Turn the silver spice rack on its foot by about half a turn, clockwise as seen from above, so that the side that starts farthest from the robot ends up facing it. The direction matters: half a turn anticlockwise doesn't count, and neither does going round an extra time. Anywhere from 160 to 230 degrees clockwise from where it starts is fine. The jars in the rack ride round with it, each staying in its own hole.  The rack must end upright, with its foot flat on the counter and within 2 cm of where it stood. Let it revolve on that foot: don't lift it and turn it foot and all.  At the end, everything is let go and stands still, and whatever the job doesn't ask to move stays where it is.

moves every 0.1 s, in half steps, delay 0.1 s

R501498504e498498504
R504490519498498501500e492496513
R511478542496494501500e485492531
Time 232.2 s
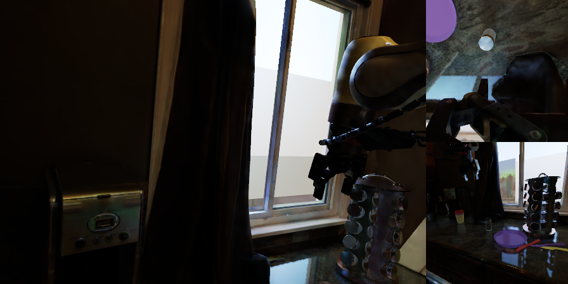C505 R570540404498599517410506456088e637461292

R520464572494490502500e473488552
R532450603491486501500e464484576
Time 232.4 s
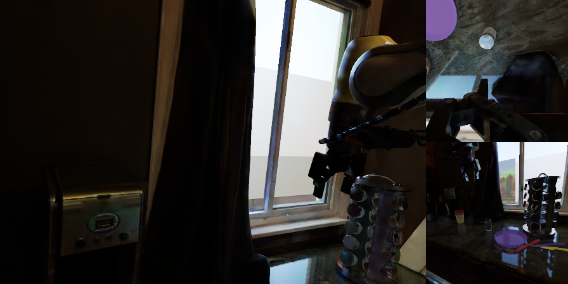C505 R571538407497598517411505454088e636460294

R547444626487484499500e456482599
R561442646484482502500e451486620
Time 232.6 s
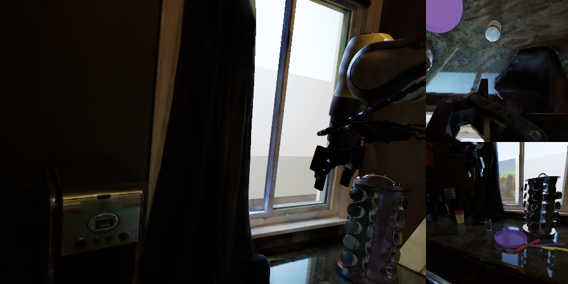C505 R575534415497599516413505451088e634459299

R575442661484480502500e449490638
R593446672484476502500e452498651
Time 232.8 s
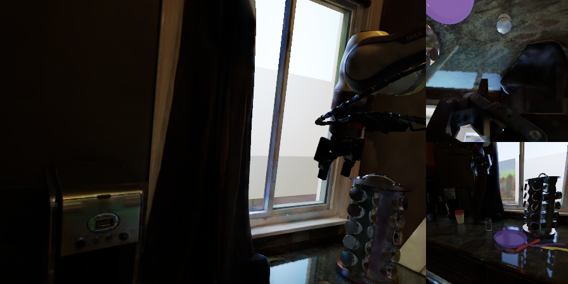C505 R579531423496599514414504449088e632459304

R611452677484474502500e457508662
R627458675486474501500e463520670
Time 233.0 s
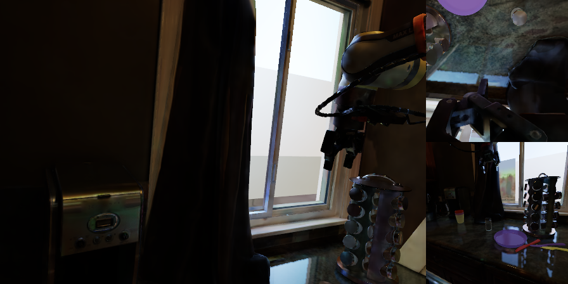C505 R587527434495599512417503444088e629458313

R641466670487474499500e471532672
R648472660489472498500e480544670
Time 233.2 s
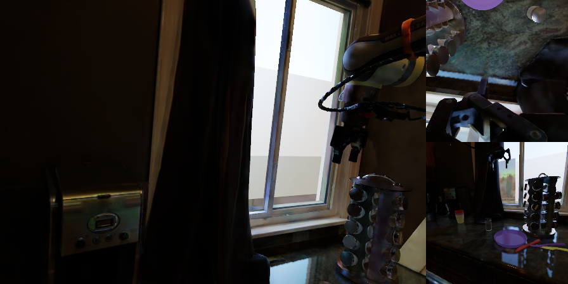C505 R601524449495600508421501438088e627460326

R652478644490470497500e488554664
R650484628489470495500e498562657
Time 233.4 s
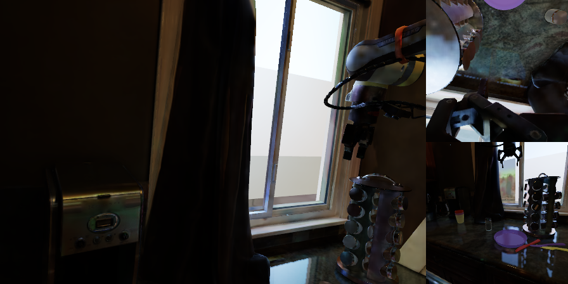C505 R613523460496600506425501433088e626462336

R643490611491472494500e505568647
R631494595492472496500e512570632
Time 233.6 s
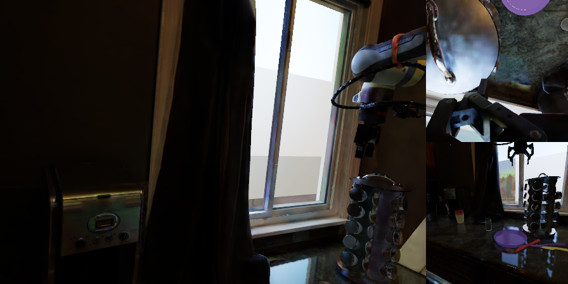C505 R626523467497600504430501429088e626466345

R614496578494474495500e515568615
R593498561495478496500e514562598
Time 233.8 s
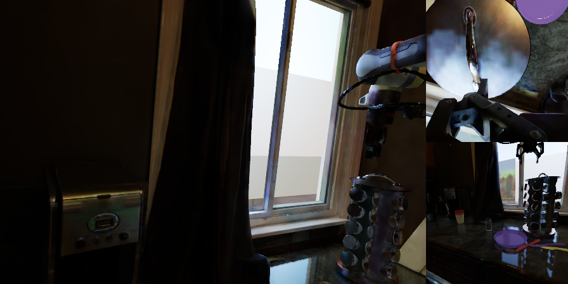C505 R636523473499600502434501425088e627470353

R571496547495480496500e512554578
R543494533496486498500e510542557
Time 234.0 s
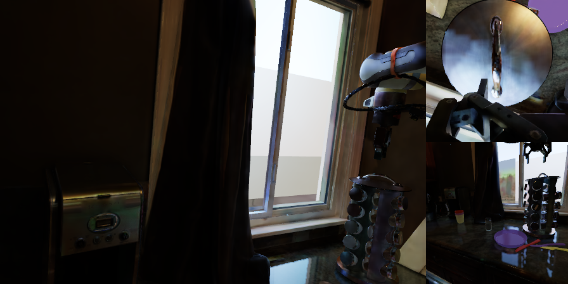C505 R643524476500600501438501422088e628473358

R521492522497490500500e507530540
R508490514498494501500
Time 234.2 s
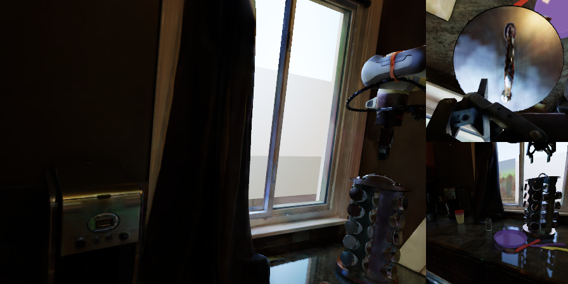C505 R645524478501600500439501421088e629475361

R501490509
R502490506
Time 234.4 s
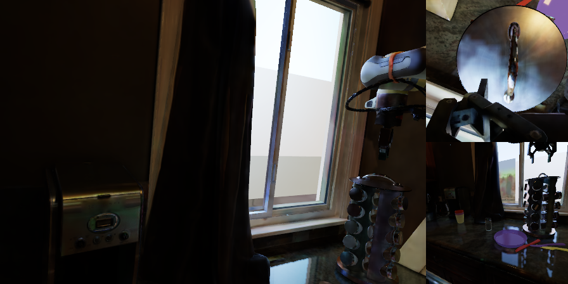C505 R645524479502600500440501420088e629476362

R502492503
R502494503
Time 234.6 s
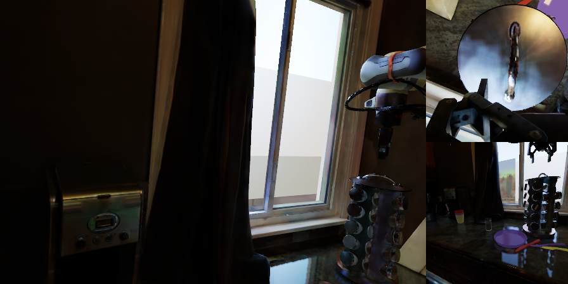C505 R645523479502600500440501420088e629476362

R504496502
R502498503
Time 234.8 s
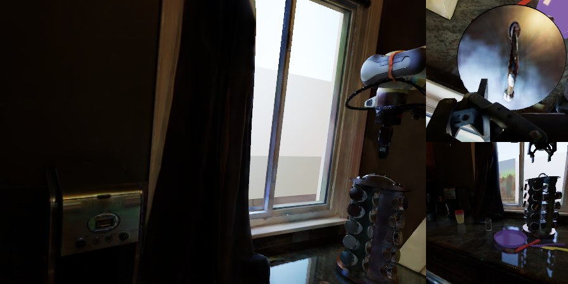C505 R645523479501600500441500420088e629476363

hold
hold
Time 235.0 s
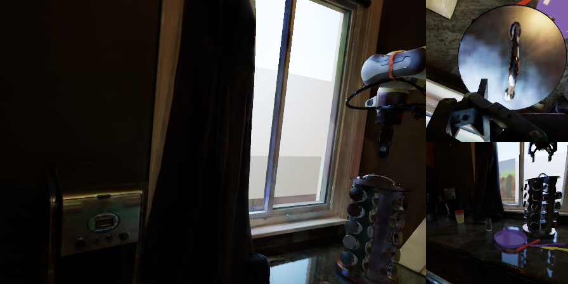C505 R645523479500600500441500419088e629477363

hold
hold
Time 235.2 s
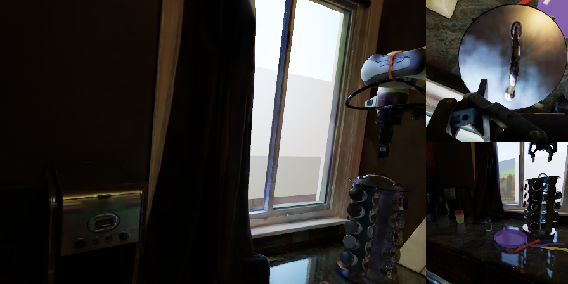C505 R645523479500600500441500419088e629477363

hold
hold
R500514500500500500465
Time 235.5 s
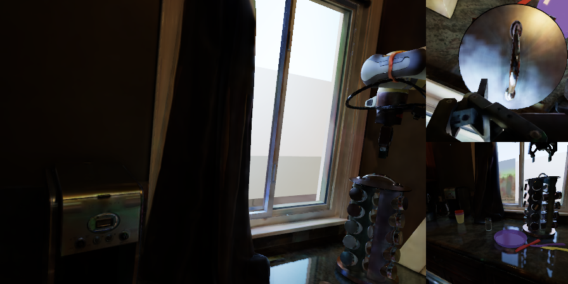C505 R645523479500600500441500419088e629477364

R501528504500502500465
R500548507500504500468
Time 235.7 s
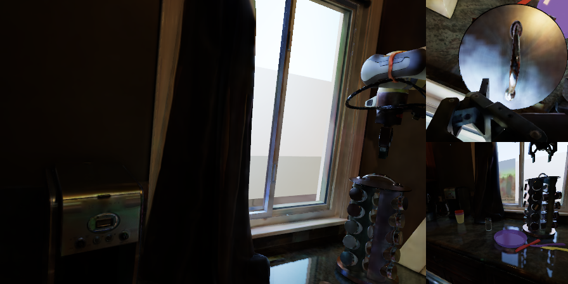C505 R645523479500600500441500419075e629477364

R501562509501504502478
R500556507503504500488
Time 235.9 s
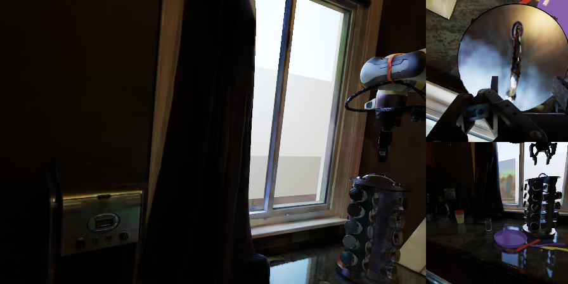C505 R645527480500600499441499419055e629478364

R501552504
R498544501503506500500
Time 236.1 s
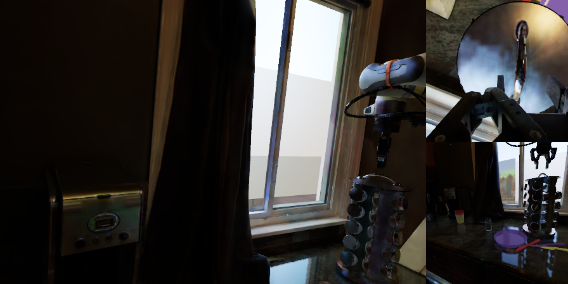C505 R646531481500600498440499420053e629478365

R494538499503506500500
R493530497503506500500
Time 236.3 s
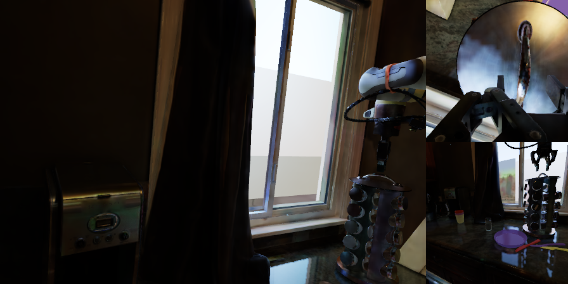C505 R646534481500600498440499420053e629478365

R493526497504506499500
R493524497504506499500
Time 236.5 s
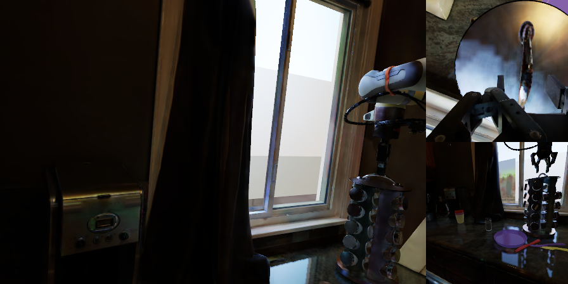C505 R647535481500600498440499420053e629478365

R492524496504506499500
R491522494503506500500
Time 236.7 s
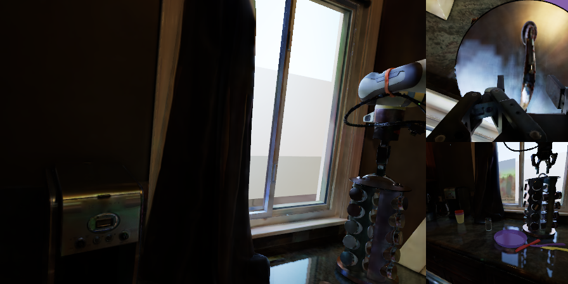C505 R647537481500600498440499420053e629478365

R490520493503506500500
R488518494504506499500
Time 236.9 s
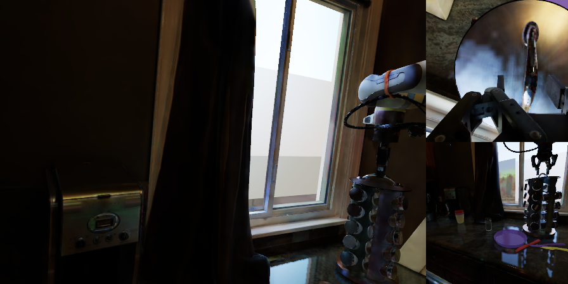C505 R647538481500600498440498420053e629478365

R489514495504506499500
R488510494504506499500
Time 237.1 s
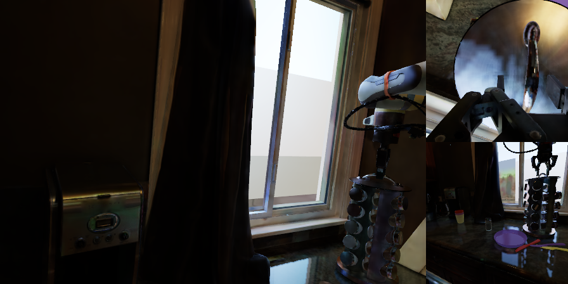C505 R647539482500600498440499420053e629478365

R490506493504506499500
R490504493504506499500
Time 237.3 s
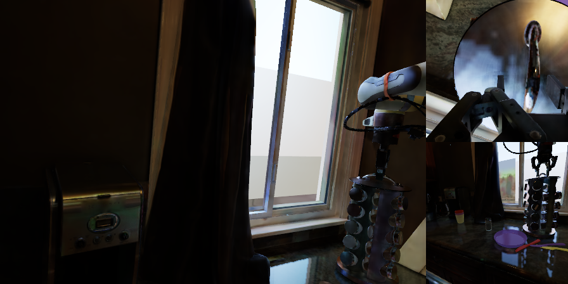C505 R647540482500600498440499420053e629478365

R490502493503506500500
R489502491503506500500
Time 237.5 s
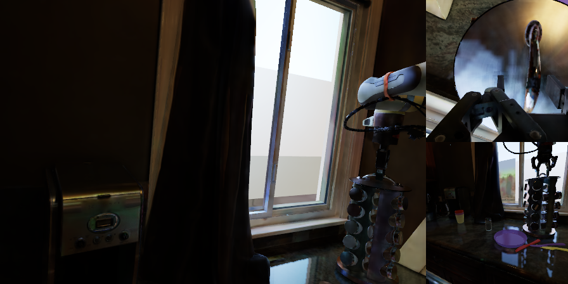C505 R647539482500600499439499420053e629478364

R490504490
R493508487
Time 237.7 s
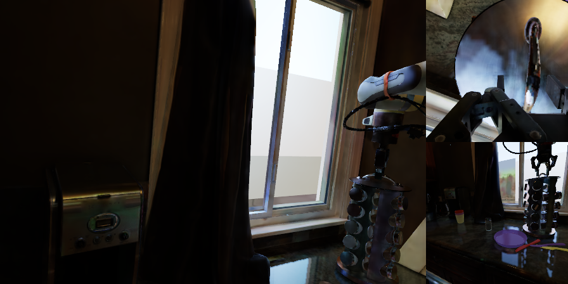C505 R646539482500600500438500421053e629477363

R499510488
R503512490
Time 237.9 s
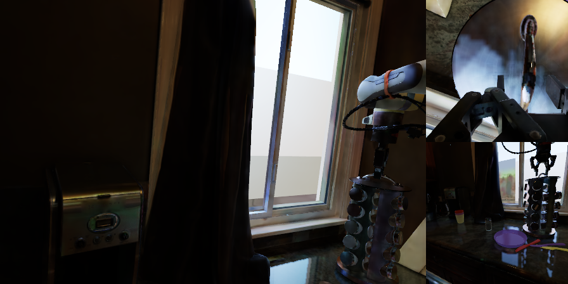C505 R645539481499600500438500422053e629476362

R504508495
R503504500
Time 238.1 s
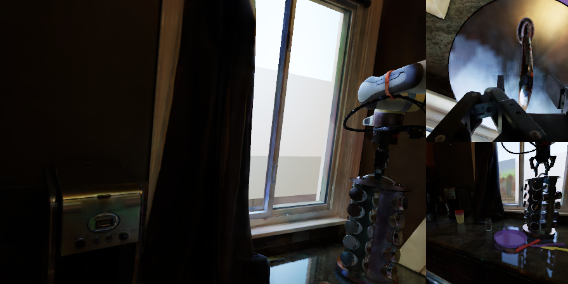C505 R645540480499600500437499422053e629476362

hold
R501498504
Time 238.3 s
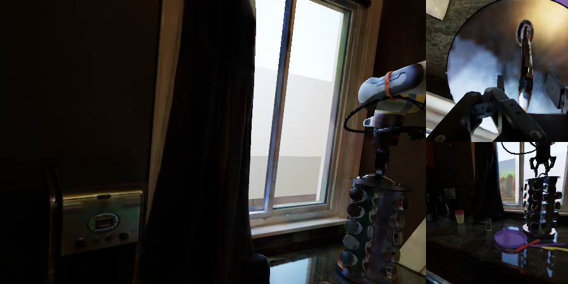C505 R645540480499600500437499422053e629476362

R501498504
R501498504
R502498503
R502498503
R502498503
R502498503
R502498503
R502498503
hold
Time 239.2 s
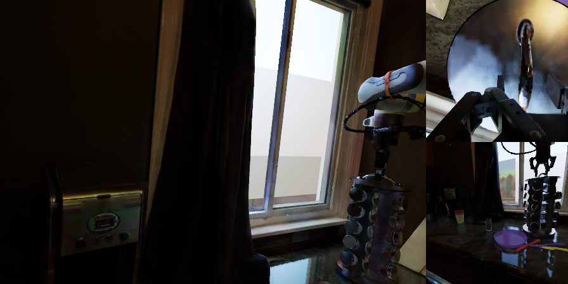C505 R645540480499600500438500422053e629476362

hold
hold
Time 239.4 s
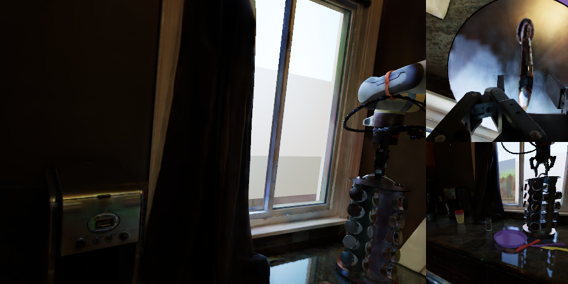C505 R645540481499600500438500422053e629476362

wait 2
R503502500499500498460
R503502500499500498460
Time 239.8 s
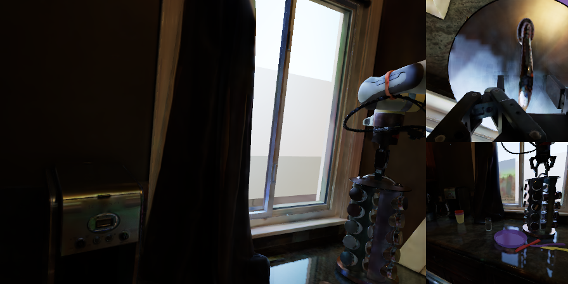C505 R645540481500600500438500422049e629476362

R502502499499502498460
R500502500500504500461
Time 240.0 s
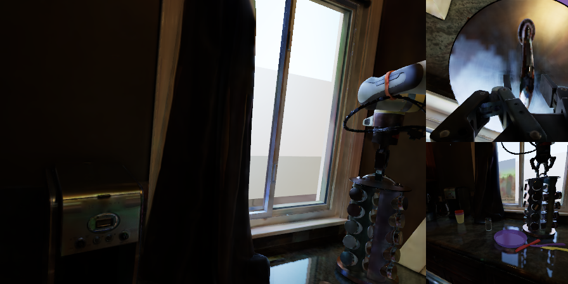C505 R646540481500600500438500422030e629476362

R499500498500504500471
R499500498500506500480
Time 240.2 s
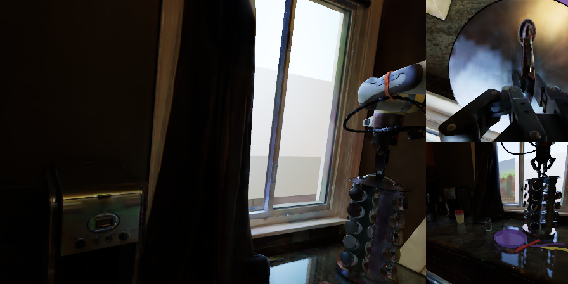C505 R646540481500600500437500422016e629476362

R499500498500516500484
R499500498500524500484
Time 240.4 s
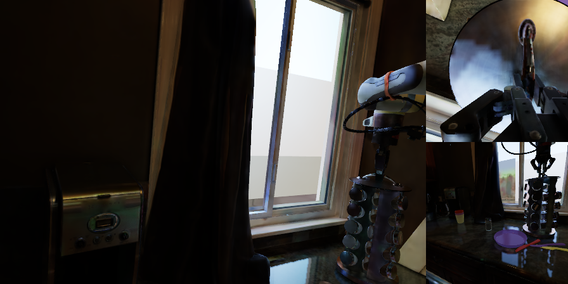C505 R646540481500600500435500424016e629476362

R499500498500542500484
R499500498500556500490
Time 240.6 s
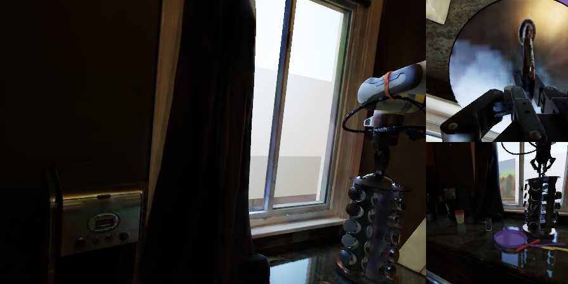C505 R646540481500600500429500429016e629476362

R499500498500574500490
R499500498501586502490
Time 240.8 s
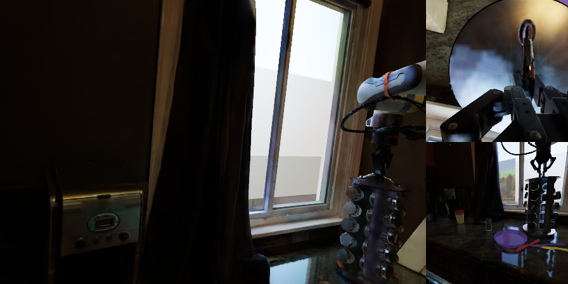C505 R646540481501600500418501443016e628476362

R499500498501600502490
R498500497502608503490
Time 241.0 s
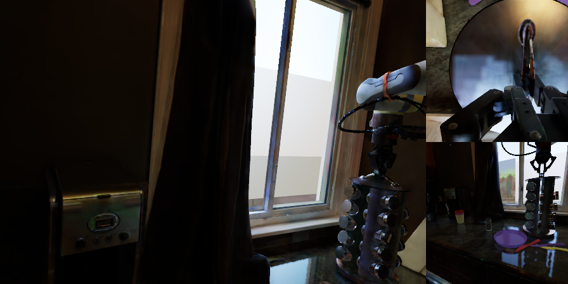C505 R646540481502600500409501458016e628476362

R496500498502614503490
R496500498501618504490
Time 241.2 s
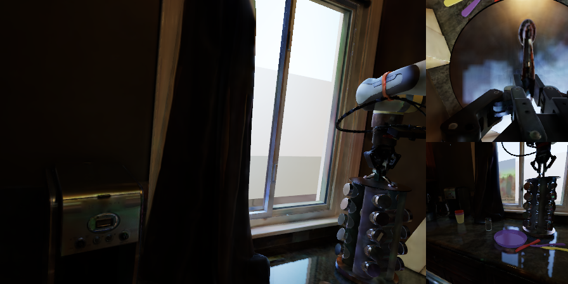C505 R646540481502600500400502492016e627476363

R496500498501618504490
R496500498501618504490
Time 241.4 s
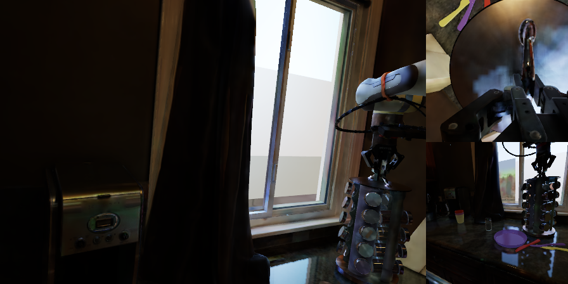C505 R646540481502600500403502523016e626476363

R495500496501618504490
R493498497502620503490
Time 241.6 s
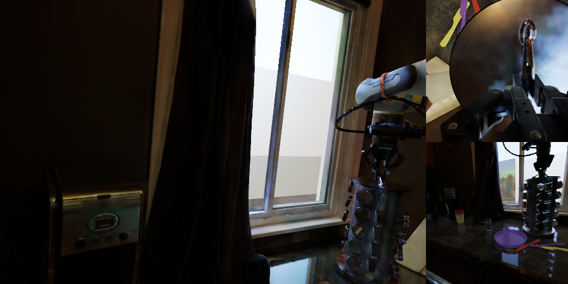C505 R646540481502600499414502551016e625477363

R493500497502620503490
R493500497504620505490
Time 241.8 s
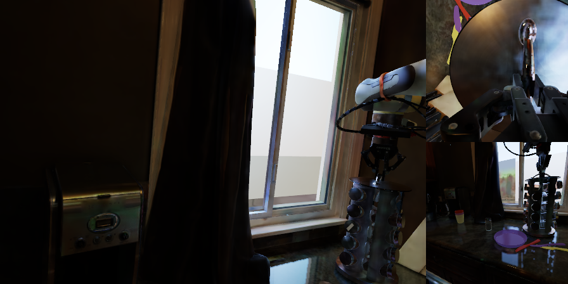C505 R647540481503600499434503575016e625477363

R493500497504618505490
R492500499505618506490
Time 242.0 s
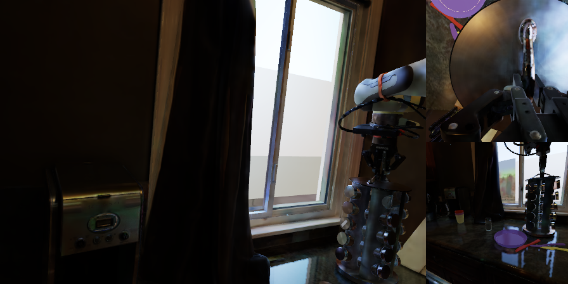C505 R647540481503600499460502591016e624477363

R492500499505618506490
R492500499505620506490
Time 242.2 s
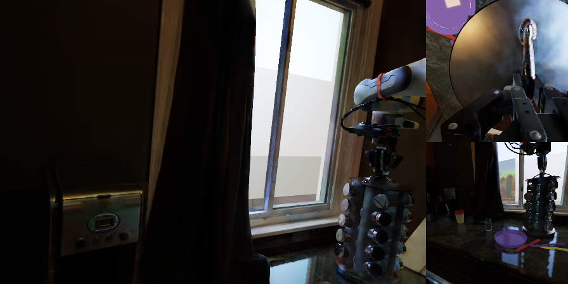C505 R647540481504600499489502599016e623477363

R491500501505614506490
R491500501505610506490
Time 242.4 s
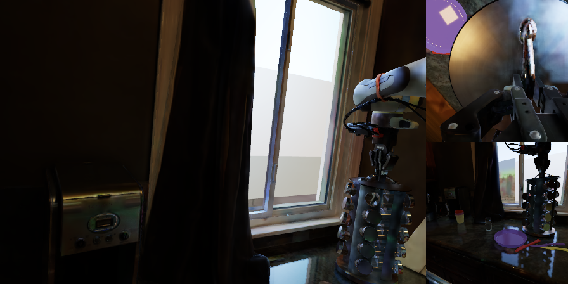C505 R647540480504600499519501598016e622477363

R491498501505596506490
R491498501503586508490
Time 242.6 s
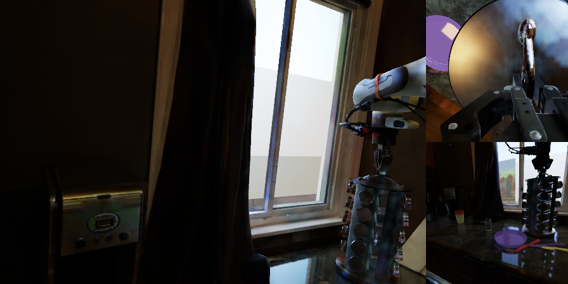C505 R647540480503600499544500590016e621477363

R491498501503568508490
R491498501503554508490
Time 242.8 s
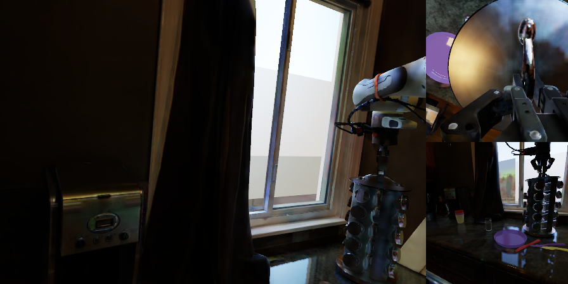C505 R647540480503600499560499580016e621477363

R492498503503534508490
R492498503502520506490
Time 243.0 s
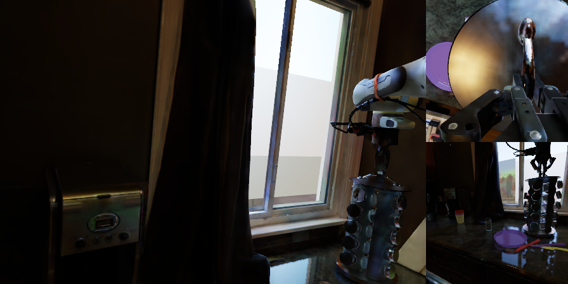C505 R647540480503600499568499573016e620478363

R492498503502510506490
R492498503502506506490
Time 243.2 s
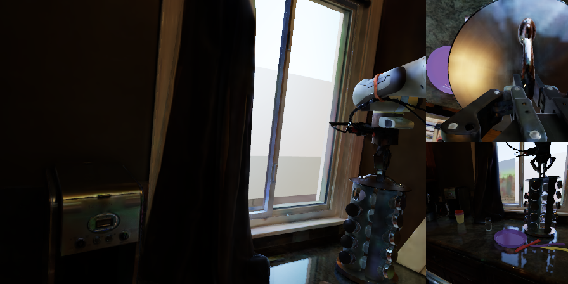C505 R647540480503600499570499571016e620478363

R492498503502504506490
R492498503502502506490
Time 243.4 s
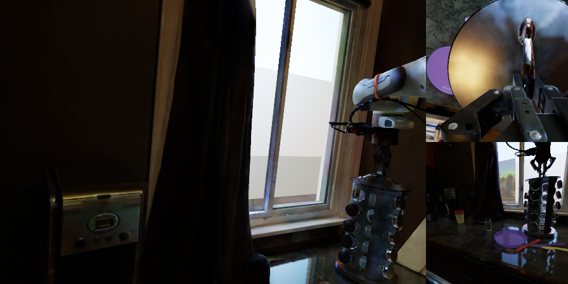C505 R647540480503600499571499571016e620478363

R492498503502502506490
R492498503
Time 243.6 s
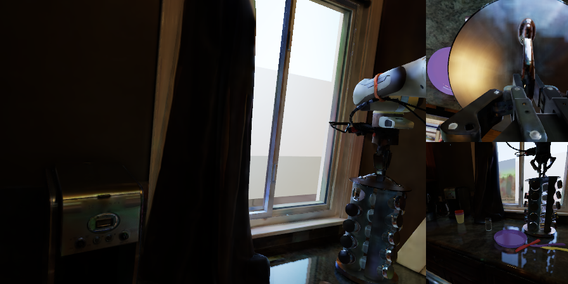C505 R646540480502600499571500570016e620478364

R492498503
R492498503
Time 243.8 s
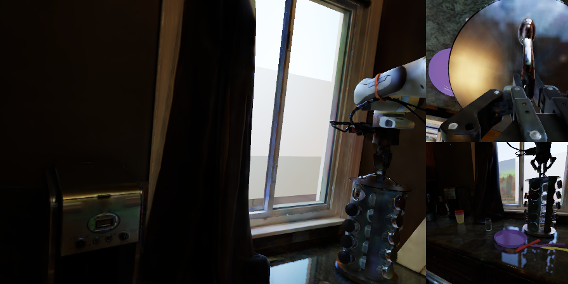C505 R646540480501600499572500570016e620478364

R492498503
R492498503
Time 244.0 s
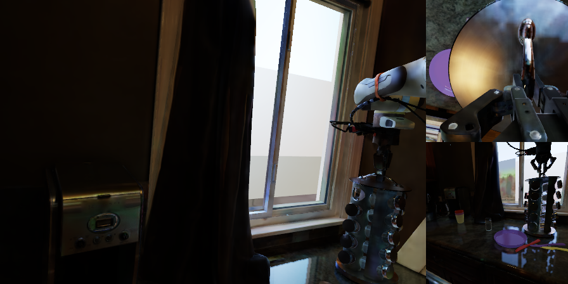C505 R646540480501600499572500570016e620478364

R492498503501498502540
R492498503501498502540
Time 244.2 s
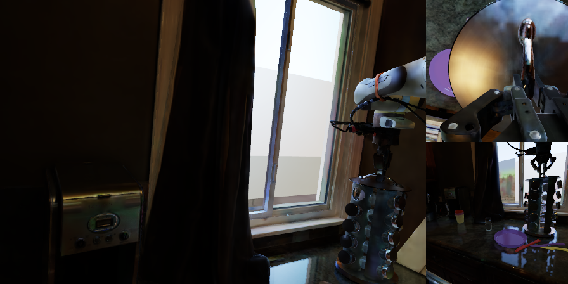C505 R646540480501600499572500570016e620478364

R494494502501498502540
R502496499500498500540
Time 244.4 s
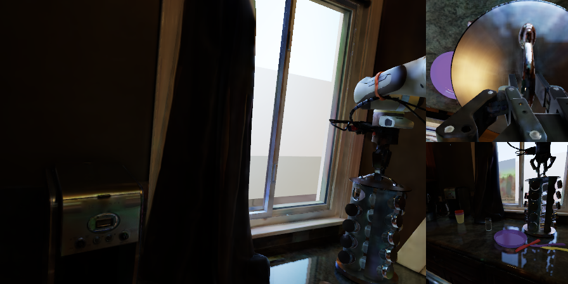C505 R645539481499600500572500570036e620478364

R505482494499500498540
R507468490497500500540
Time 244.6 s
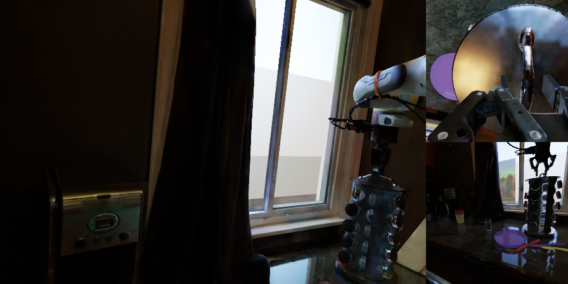C505 R644538482499600501571500570054e620478364

R508448480496500498534
R510434470496500498525
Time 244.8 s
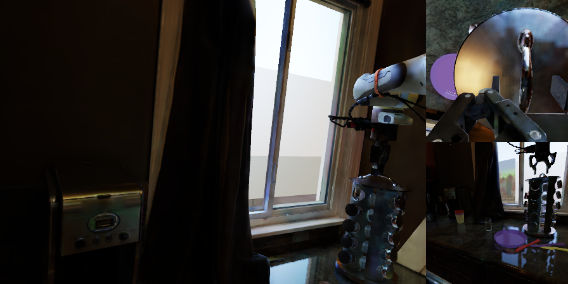C505 R644534482499600501571499570072e620478363

R511432460496502498516
R512436452496502498507
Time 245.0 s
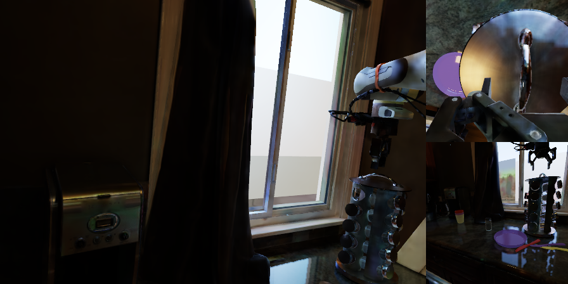C505 R643529481499600502571499571088e621477363

R512452449
R514468448495502496500
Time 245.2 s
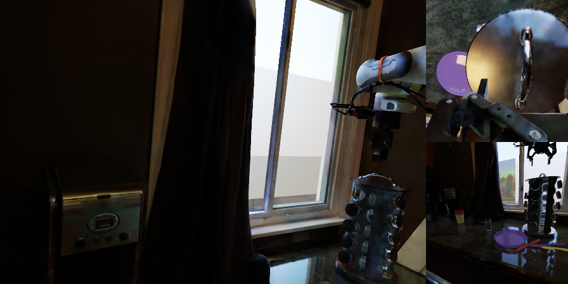C505 R643524479498600503571499571088e621476361

R514486458493502497500
R513500463492502496500
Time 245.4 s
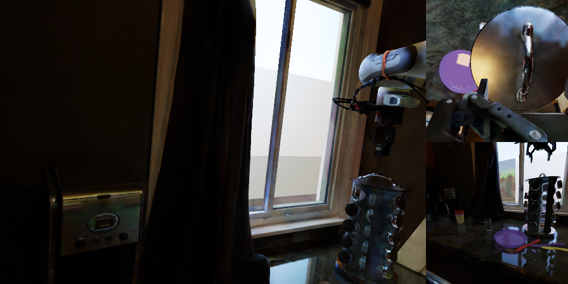C505 R643521477498600503571499571088e622475360

R515510469492502496500
R514512472494502495500
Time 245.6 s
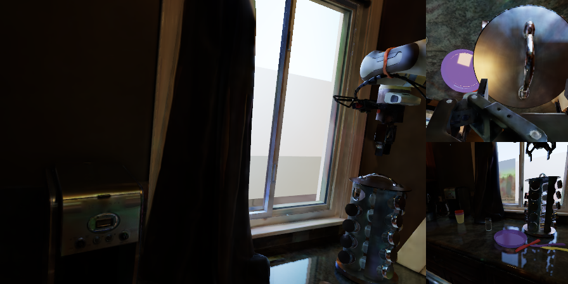C505 R643521477498600503571500571088e622474360

R514512472494502495500
R516512474494502495500
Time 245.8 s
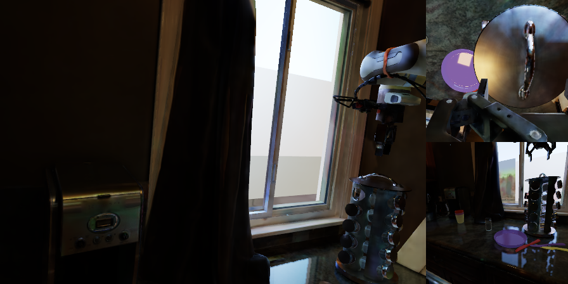C505 R643521476499600502571499570088e622474360

R512510476495502496500
R506504481
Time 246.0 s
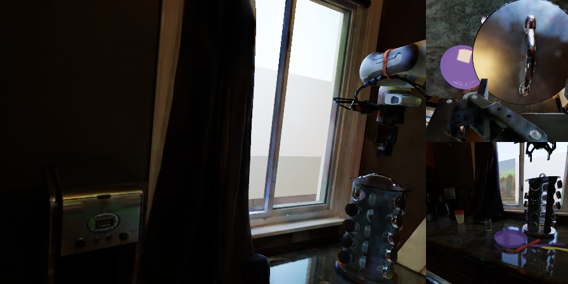C505 R645522475500600500571500570088e622474359

R502500489
R498498494
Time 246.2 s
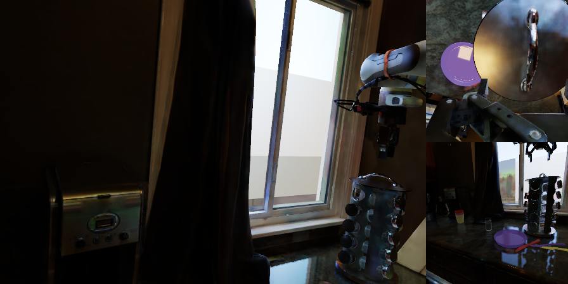C505 R645523473501600499572500570088e622473358

hold
hold
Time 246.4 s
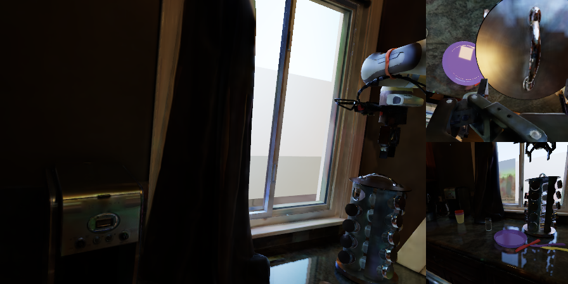C505 R645522473500600499572500570088e622473357

R502500506
R502502506
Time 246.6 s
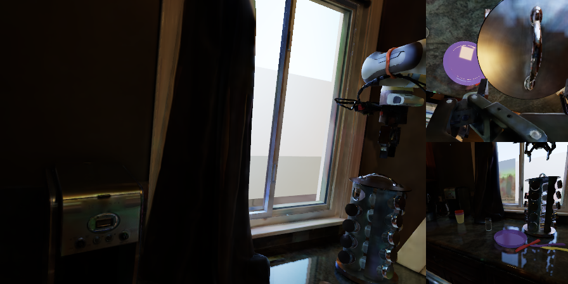C505 R645522473500600499572500570088e622473357

R502502506
R502502506
R502500506
R502500506
R502500506
R501502504
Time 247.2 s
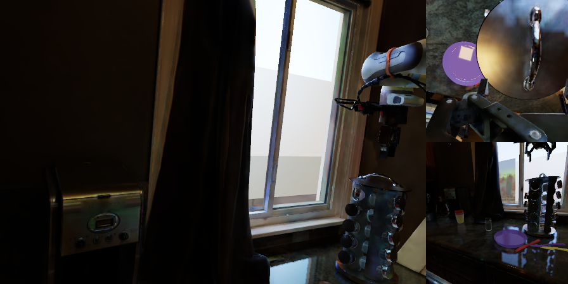C505 R645522473500600500572500570088e622473357

R501502504
hold
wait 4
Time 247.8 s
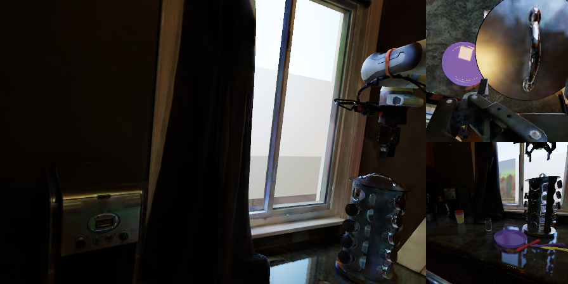C505 R645522473500600500572500570088e622473357

hold
hold
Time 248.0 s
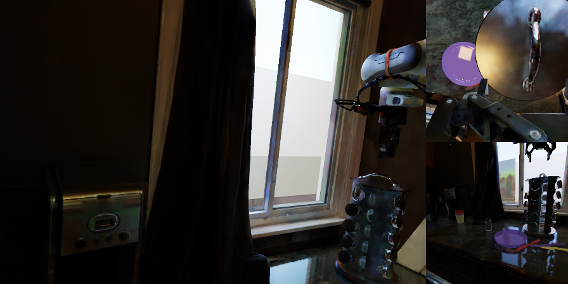C505 R645523473500600500572500570088e622473358

hold
hold
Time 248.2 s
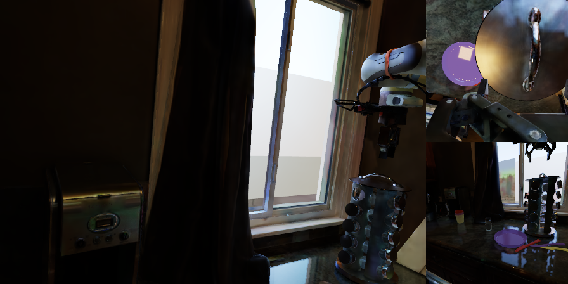C505 R645523473500600500572500570088e622473358

hold
hold
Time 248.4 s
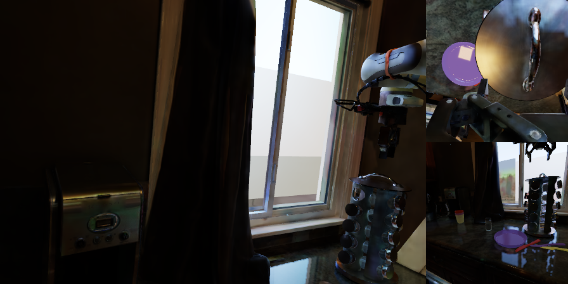C505 R645523473500600500572500570088e622473358

hold
hold
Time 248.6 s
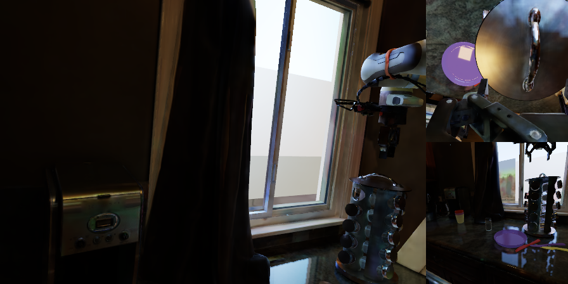C505 R645522473500600500572500570088e622473358

hold
hold
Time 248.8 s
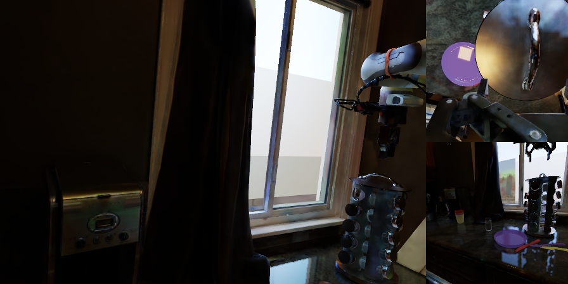C505 R645522473501600500572500570088e622473358

hold
hold
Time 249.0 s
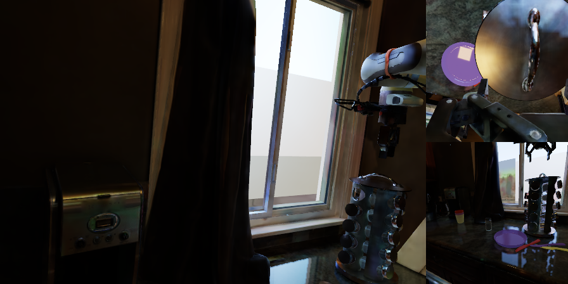C505 R645522474501600500572500570088e622473358

done
